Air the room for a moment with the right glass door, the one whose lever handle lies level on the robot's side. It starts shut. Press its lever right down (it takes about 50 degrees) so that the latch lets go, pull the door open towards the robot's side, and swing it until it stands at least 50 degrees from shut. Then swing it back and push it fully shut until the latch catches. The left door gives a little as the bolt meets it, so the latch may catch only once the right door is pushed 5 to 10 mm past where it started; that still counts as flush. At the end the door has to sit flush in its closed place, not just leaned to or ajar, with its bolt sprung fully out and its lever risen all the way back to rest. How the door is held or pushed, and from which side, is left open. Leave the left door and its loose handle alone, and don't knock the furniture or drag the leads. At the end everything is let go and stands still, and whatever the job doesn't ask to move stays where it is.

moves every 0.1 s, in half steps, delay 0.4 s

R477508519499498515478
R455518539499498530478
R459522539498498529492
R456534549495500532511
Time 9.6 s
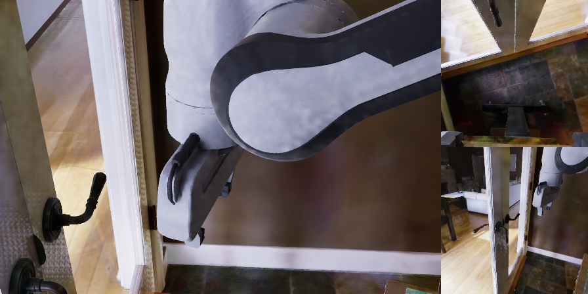C533 R498602371499600501534500594078e608518330

R450540553495502536500
R458534542494502530500
R461536545495508532500
R458534546496512534500
R457532550495518538500
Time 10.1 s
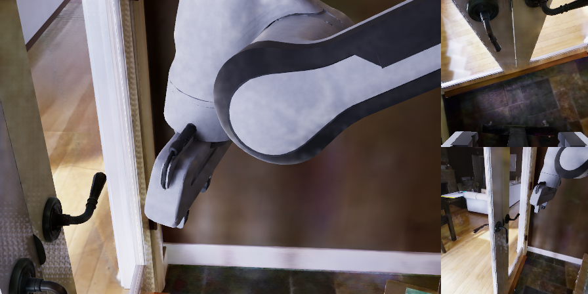C533 R491603377481598503534504594057e606517332

R463534555495524538500
R471532554494528534500
R477532552493532533500
R482528549492536529500
R486526548491538527500
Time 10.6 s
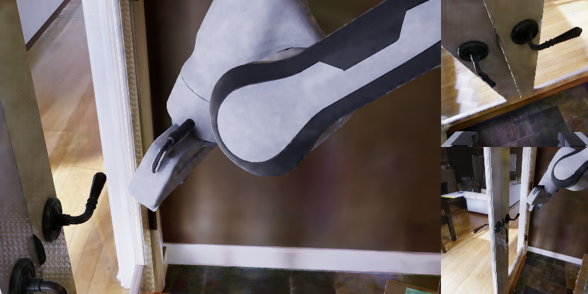C533 R483606388458591505540513591057e600515338

R490526547490540523500
R491526544487542522500
R493528543484542519500
R492526541480542520500
R488526541475542520500
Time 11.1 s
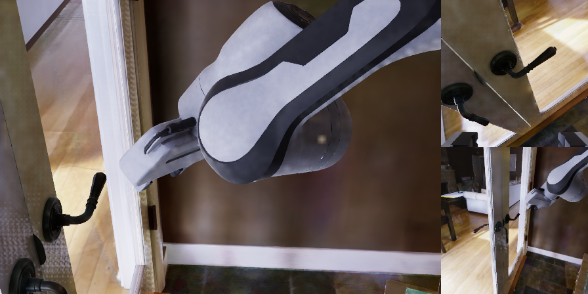C533 R480609399441580513556528578057e594513349

R483524541473542519500
R478524538469540520500
R476522537465536522500
R469524535462532525500
R463526533458526529500
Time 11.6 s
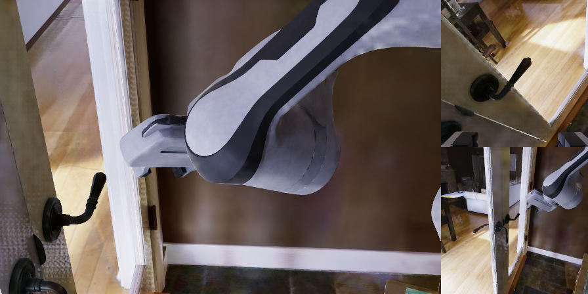C533 R479613407435573522569544558057e590515363

R454530530453520535500
R446536527450514538500
R433544527451506540500
R423550527451502540500
R436540518463500533500
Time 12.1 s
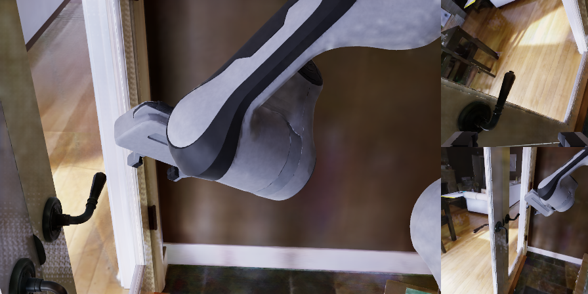C533 R475618416432570524573560531057e585521379

R432540517470498528500
R434538517479496523500
R436536518486496518500
R440534516492496512500
R446530514495496508500
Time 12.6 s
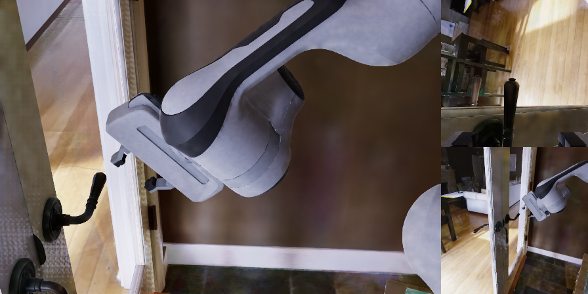C533 R466625421422561512562578510057e589539402

R451526512498496507500
R459522509500496506500
R467520508
R471520507
R472518506
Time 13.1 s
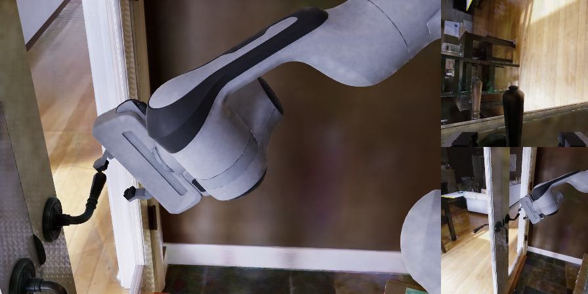C533 R457630424418556507557582503057e586551412

R472518506
R471520507
R474518505
R478514504
R484512502
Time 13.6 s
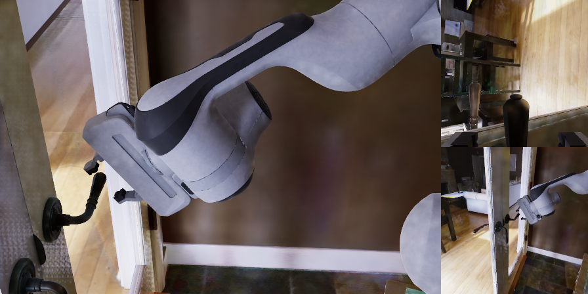C533 R454632426417556506556583503057e583554414

R485510501
R487510501
R487510501
R489510500
R491508499
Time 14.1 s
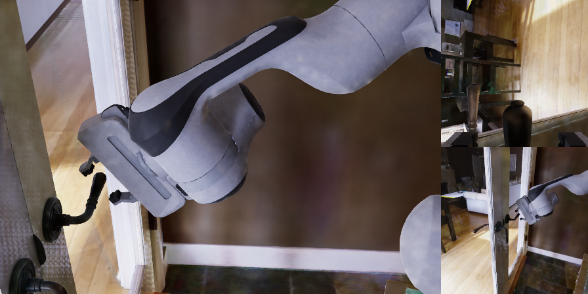C533 R452633426417556506556583503057e581556415

R494504500
hold
R501496502
R503494501
R502496499
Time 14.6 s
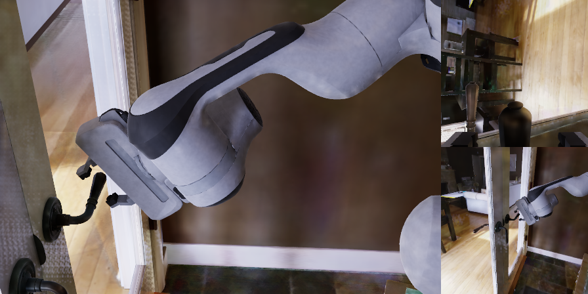C533 R450635426416554505555584504057e581558416

R502496499
R502496499
R502496499
R502496499
R502496499
R502496499
R502496499
R504496499
R504498499
R504498499
R504498499
R504500499
R503500497
R503502497
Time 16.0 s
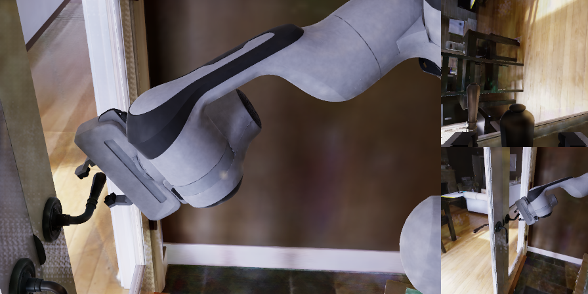C533 R450635427416554505554584504057e581560417

R503502497
R503502497
hold
hold
hold
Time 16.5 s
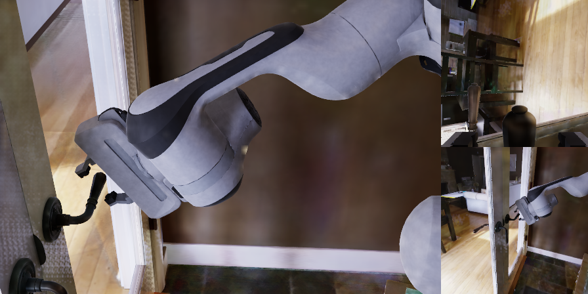C533 R450634427416554506554584505057e580559416

hold
hold
R503502501499500498495
R502502499499500498495
R502502499499500498491
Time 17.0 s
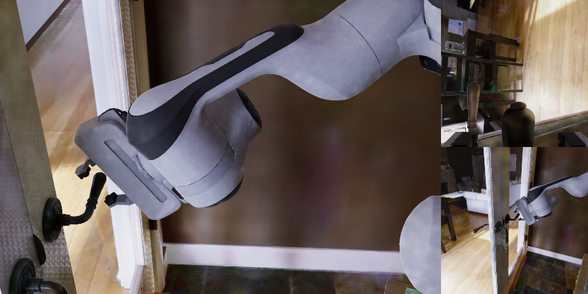C533 R450635426416554506554584504057e580559416

R502502499499500498491
R500502500500500500495
R500502500500500500491
R501502502500500500491
R500502500500500500491
R500502500500500500491
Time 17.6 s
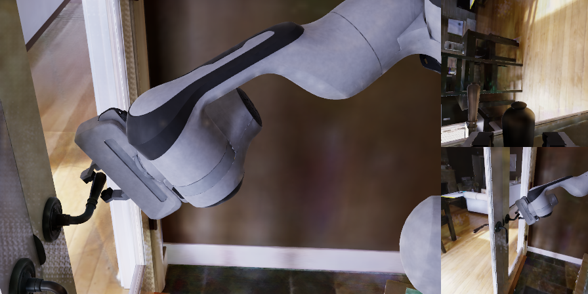C533 R450634426416554506555584504038e580558416

R500502500500500500491
R500502500500500500492
R500502500500500500492
R500502500500500500495
R500502500500500500495
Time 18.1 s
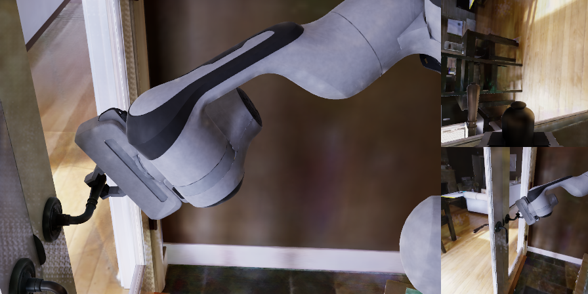C533 R450635426416555506555584504017e580558416

R498512501486502503506
R499522503472504506500
R498532501458506507500
R497540499449510511500
R494544496446512514500
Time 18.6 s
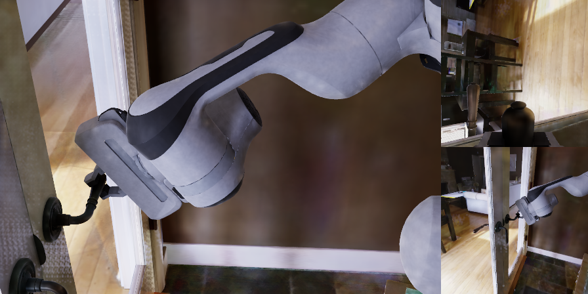C533 R450635426416555506555584504017e581558416

R493546492444514515500
R494548489444514515500
R492548486442514516500
R494546483441514514500
R494546479443514513500
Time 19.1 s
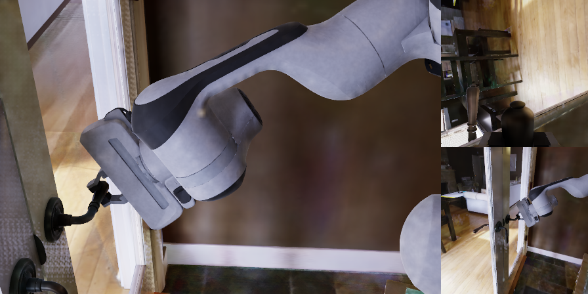C533 R450638426416554497554583483017e583562417

R493544477442514511500
R495542474442516511500
R493540471442516509500
R494538468443516509500
R506528476458510507500
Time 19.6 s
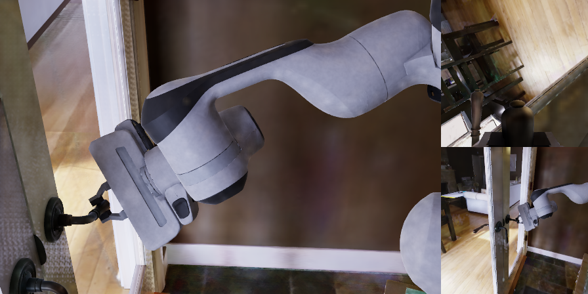C533 R450645424413548487548575454017e587572420

R517520483472504506500
R548514490485498506500
R574512493491494504500
R571512495493494503500
R589510498497492499500
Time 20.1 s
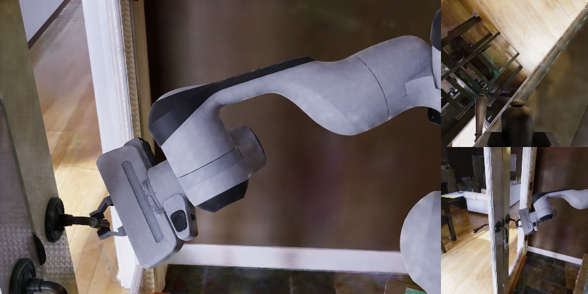C533 R450649420411541480543560432017e590581422

R599510503501490497500
R609510506502488495500
R588508505504490494500
R591508508505490492500
R593508509505488492500
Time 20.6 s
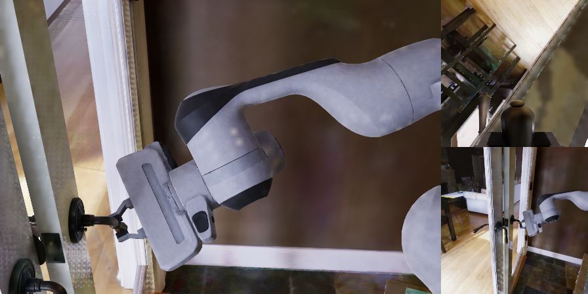C533 R459650419410536474543557430017e599580419

R599508512506486493500
R583508511506488493500
R589508515506488493500
R593508518506486493500
R600508520507484495500
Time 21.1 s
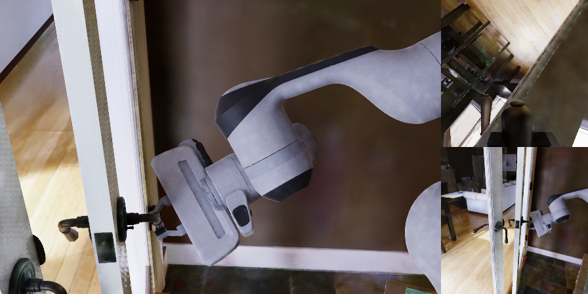C533 R474650421413537469548557433018e610570413

R584508517504488494500
R587508521504488494500
R590508524507486495500
R593506527507484495500
R579506523505486496500
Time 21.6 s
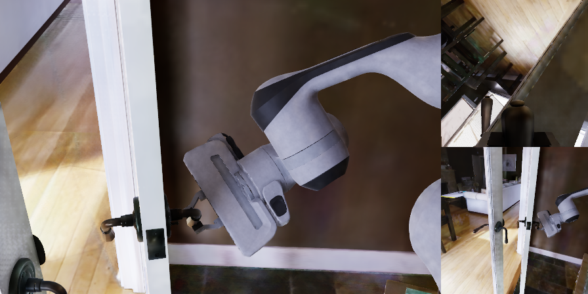C533 R490650424415538462553557438018e616561406

R583506526505484496500
R586506529507484495500
R592506534507482495500
R577506529505484496500
R581506533505484496500
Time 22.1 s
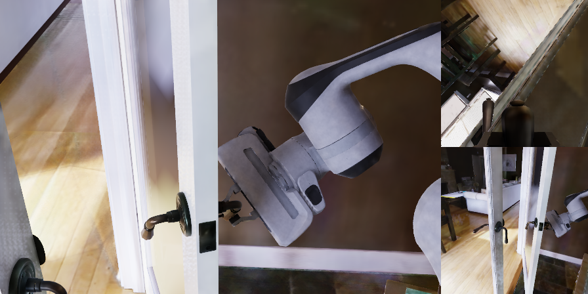C533 R504650428418539457558557442018e621555399

R584506536505484496500
R590506541505482496500
R577506535505484496500
R581508540505484496500
R585508545507484495500
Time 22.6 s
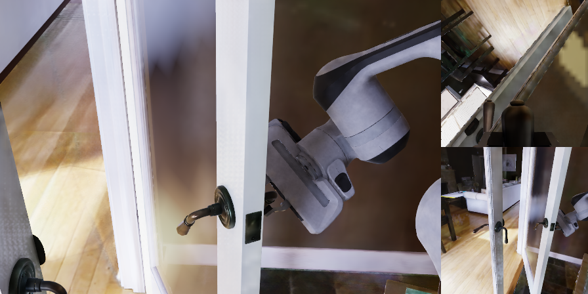C533 R518650434422540452562557447018e623552395

R591508549505482496500
R578508543505486496500
R582508546505484496500
R583508550504484499500
R584508554504482499500
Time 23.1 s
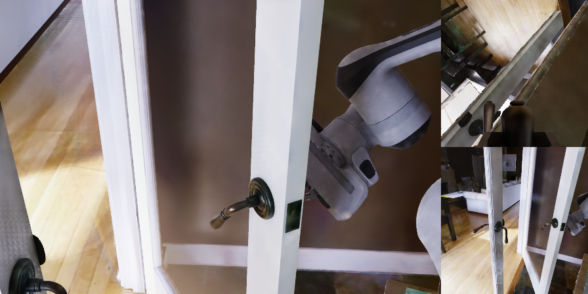C533 R531650441426541446567558453018e624552394

R570508544500484500500
R572508548500482500500
R574508553498482501500
R580508558498480501500
R568510549498484501500
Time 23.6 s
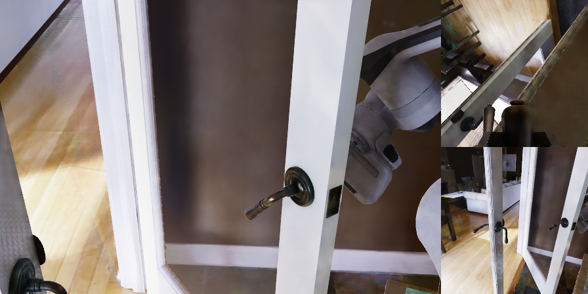C533 R545650450431545443571558460018e625553395

R573510556498484501500
R575510562497482499500
R581510568497482499500
R570510559497484499500
R571510563499484498500
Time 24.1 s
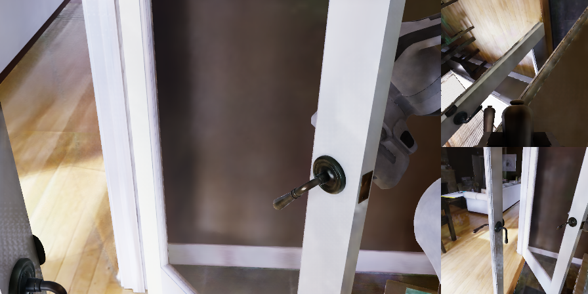C533 R556650459435545439573559467018e624558399

R566512561499486496500
R562512558497486497500
R558512553497488497500
R548512542497492497500
R542514538498492494500
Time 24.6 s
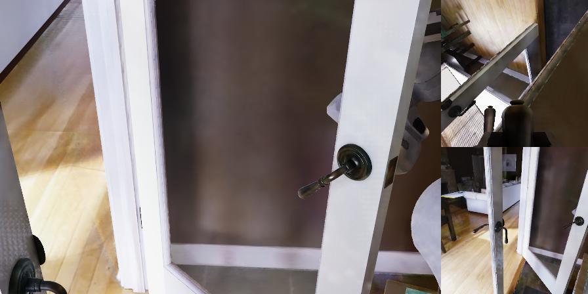C533 R566650468440546434575560473018e623566404

R537514531498494494500
R536514527498494494500
R533514526498494494500
R533514526498496494500
R533514526498496494500
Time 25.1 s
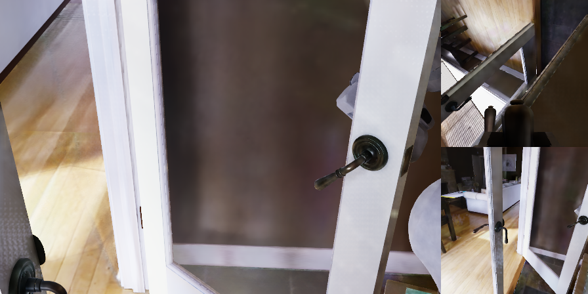C533 R572649476444545431576561478018e620573408

R533516526497496493500
R532516522497496493500
R529516519499498492500
R525516514499498492500
R521516511499498492500
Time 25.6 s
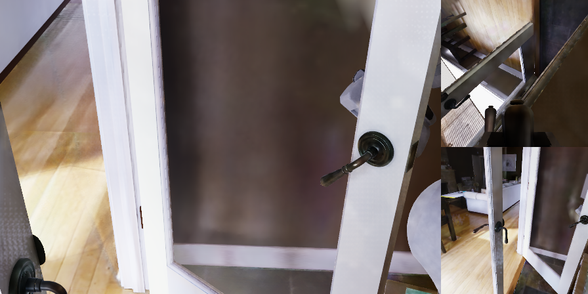C533 R575649479445545430576561479018e618576411

R521516509497500493500
R520516507497500493500
R517516506497500493500
R515514505
R513514501
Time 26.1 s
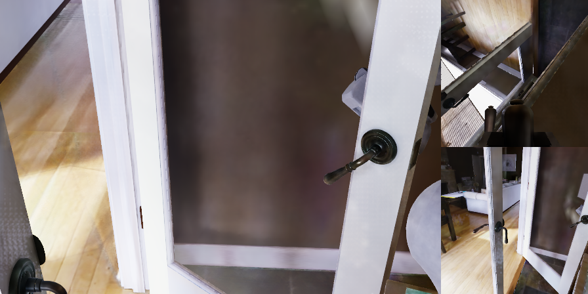C533 R576649480446545429577561481018e617578412

R511514502
R511514500
R509512501
R509512501
R509512501
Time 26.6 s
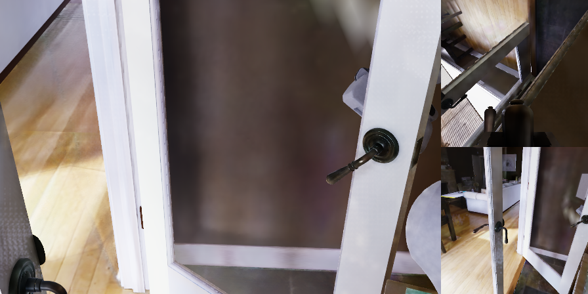C533 R577650481447546428578560481018e616579413

R489512476499506498500
R472512453499510498500
R469512452499510498500
R450512431497512499500
R433510414496512500500
R419510400496514501500
R425510409496510501500
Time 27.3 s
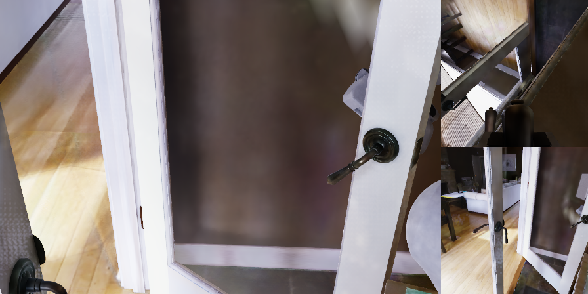C533 R577650481446546429578559479018e617579412

R416508403496512501500
R410508404496512501500
R407510401498514501500
R419510415498514501500
R414510415498514501500
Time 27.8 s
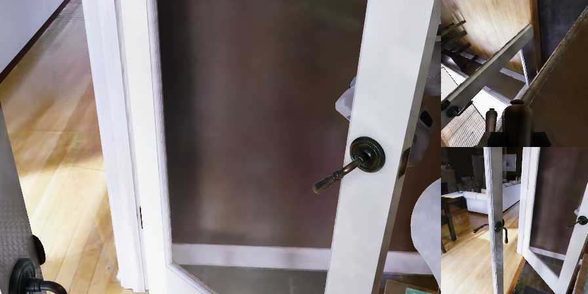C533 R570650472442546433577558473018e624572405

R410510414498516501500
R405510414500518500500
R416510425500516500500
R411510424499516498500
R407510424499516498500
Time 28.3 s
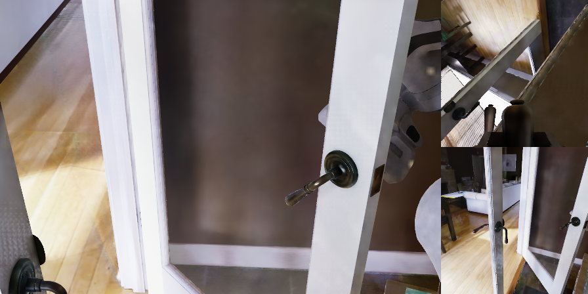C533 R558650461437544436574558467018e629565399

R403510424499518498500
R415510434499516498500
R409510434499518498500
R405510435499518498500
R400510433499520498500
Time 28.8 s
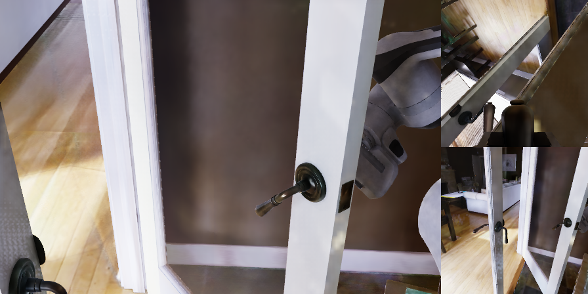C533 R546650451432542440571559461018e631562395

R417510444500518496500
R411510446499520496500
R409510447499520496500
R402510445499520496500
R416510453499518496500
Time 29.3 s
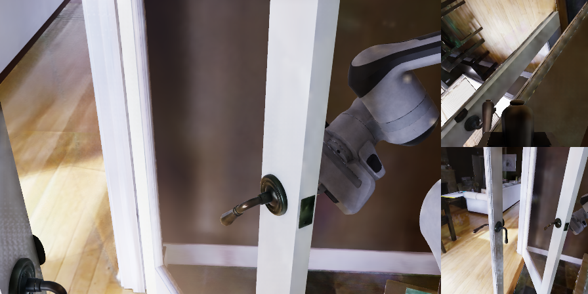C533 R532650442428541444568559456018e631560393

R409510453497518499500
R403510453497518499500
R396510452496520500500
R409510457496518501500
R403508460494520502500
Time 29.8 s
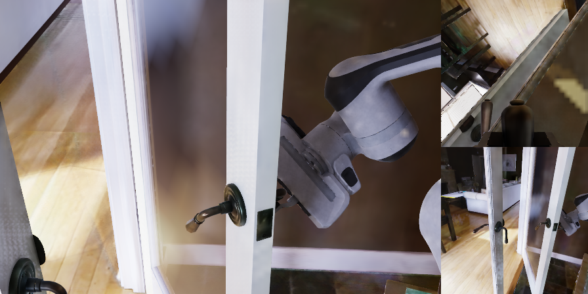C533 R519650435424542450564558450017e630559394

R398508462495520504500
R393508461495522504500
R408508466495520504500
R405508470493520505500
R403510470493522505500
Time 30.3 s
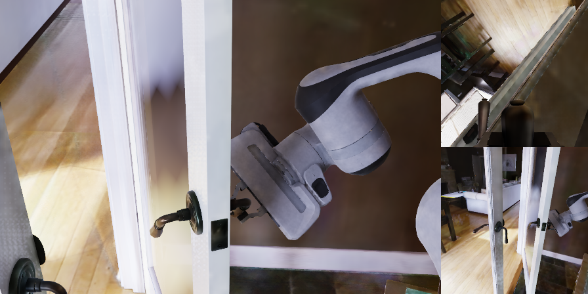C533 R505650429421543455562557446017e626560399

R399510470493524505500
R416510476494522502500
R412510478493522503500
R411510478493520503500
R407510480493520503500
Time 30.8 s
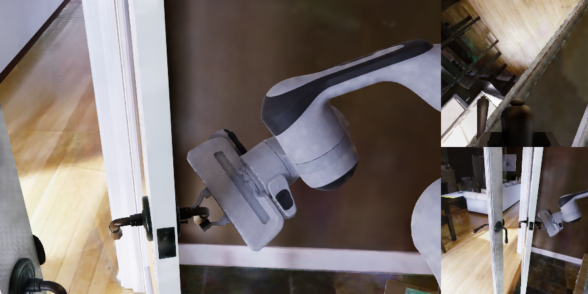C533 R489650424418542461557558442017e620566406

R399510481493522503500
R393510483493522503500
R409510485493520503500
R414512488493518503500
R419512490493518503500
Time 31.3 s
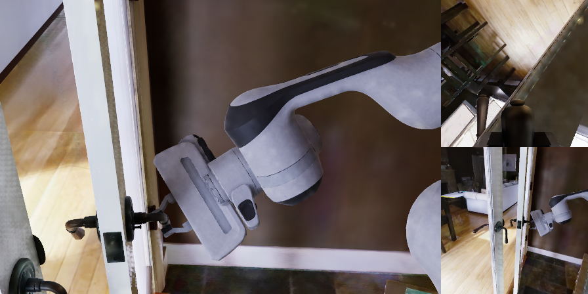C533 R474650421414541468551558437017e611573413

R433512491493518503500
R441512492493516503500
R453512494492514501500
R463512493494514500500
R475506503508510499500
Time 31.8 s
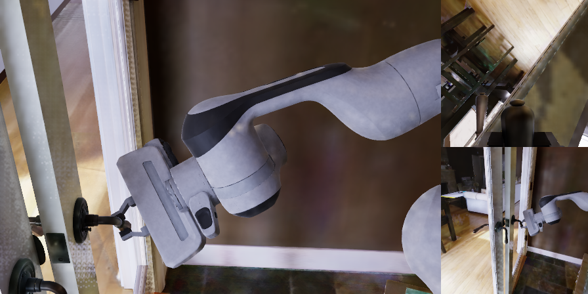C533 R458649419412539474546558433017e599581420

R485498510525506499500
R492490518538502498500
R497486520546498497500
R500482522551496493500
R502478523555494492500
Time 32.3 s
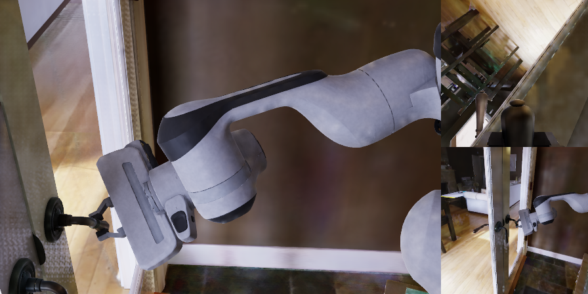C533 R449649420410538478542559432017e592585422

R504476522558494489500
R506474521559494486500
R507472519559494486500
R506470517561494486500
R506468515561494486500
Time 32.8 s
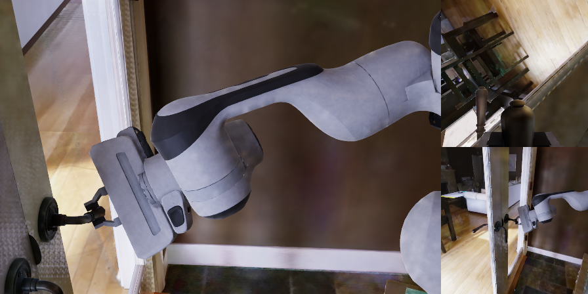C533 R448645423410541484543575450017e589581422

R507466512559496486500
R506466511559496486500
R507464508559496486500
R507474506544498487500
R506484504531500491500
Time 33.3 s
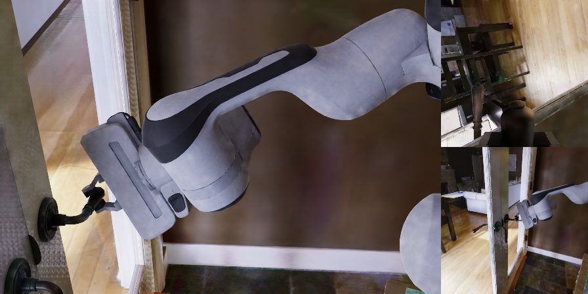C533 R448640425413548493549584478017e585569420

R506492504521502492500
R506496504514502497500
R506498504512504498500
R506498504510504498500
R506498504510504498500
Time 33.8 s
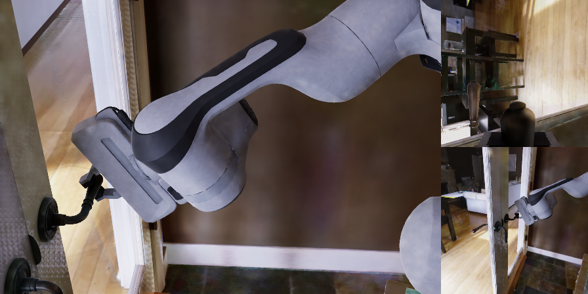C533 R448635426416554502554584500017e579558416

R506498504508502499500
R506498504508502499500
R506498504508502499539
R506498504508502499539
R506502500506500498528
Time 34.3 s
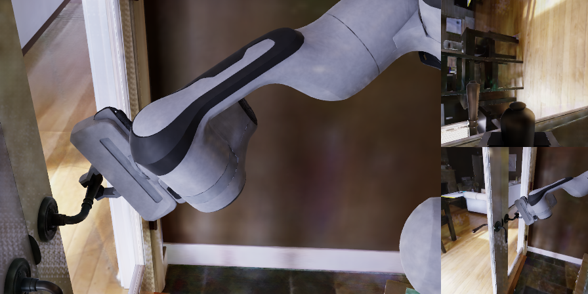C533 R448635426416554503554584501017e578556415

R507508491503498497506
R507510489
R506508487
R507506489
R505504492
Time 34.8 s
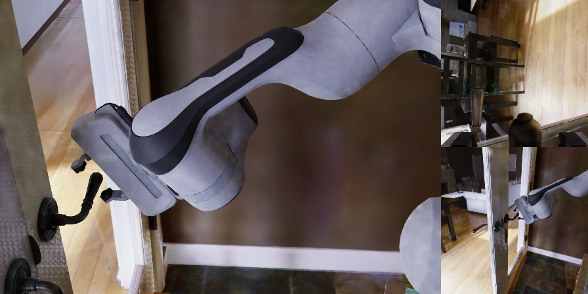C533 R448633428416553506554584503058e578556415

R505502496
R520490497
R536478499
R565454497
R585432493
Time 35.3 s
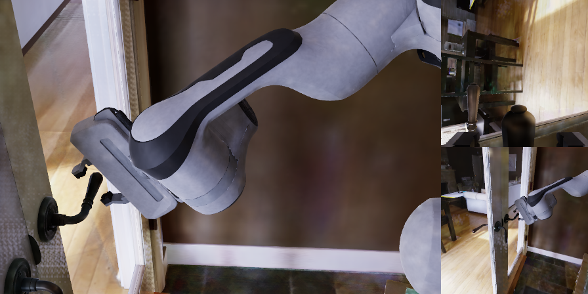C533 R448635427416554506555584504055e578555414

R595418490
R596416487
R578428485
R557440487
R532462488
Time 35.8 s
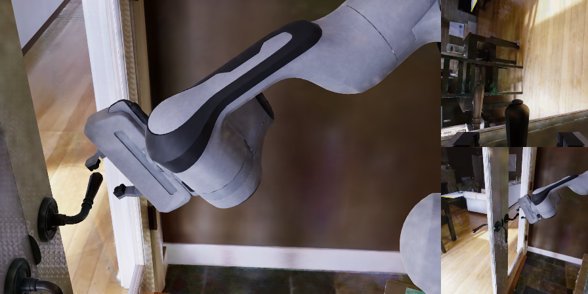C533 R456629427416554507554584505055e585551412

R512476491
R502486493
R497488497
R497486499
R496486500
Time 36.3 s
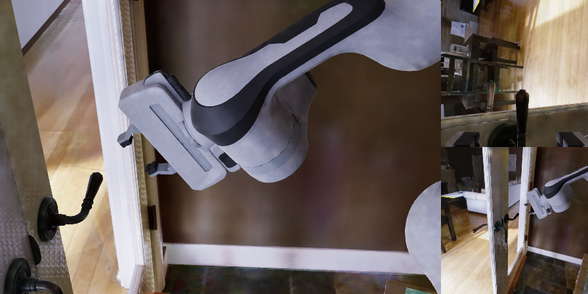C533 R468619426416554507555584506055e599543402

R498486501
R500490504
R500494506
R500498506
R500498504
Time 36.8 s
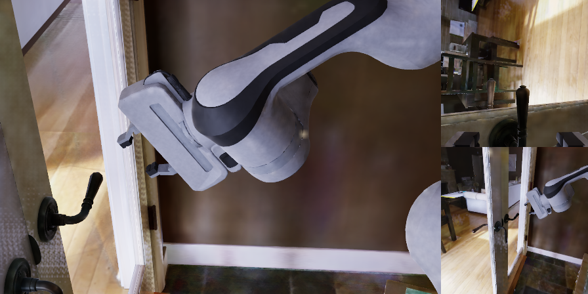C533 R468619425416555506555583505055e599542402

hold
hold
hold
hold
hold
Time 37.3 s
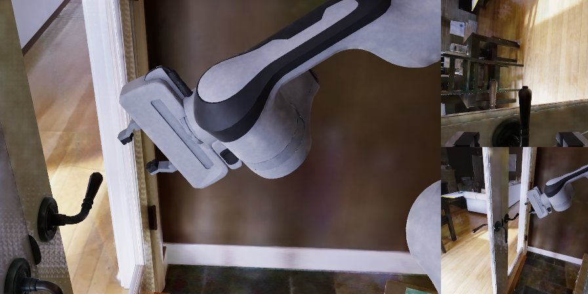C533 R468617425416554506554584504055e600542401

hold
hold
hold
hold
hold
hold
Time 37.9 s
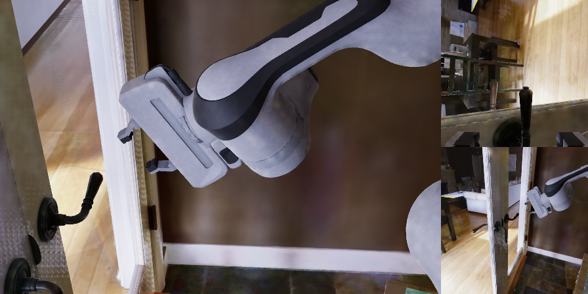C533 R468617425416554506554584503055e600541401

hold
hold
hold
hold
hold
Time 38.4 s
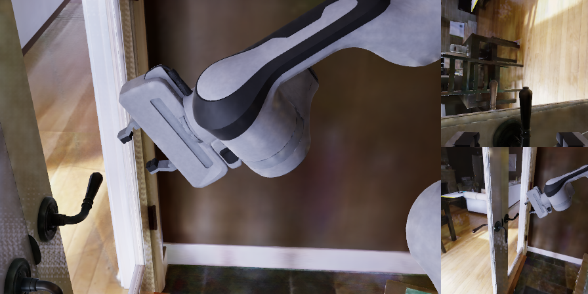C533 R468617425416554506555584503055e600541401

done
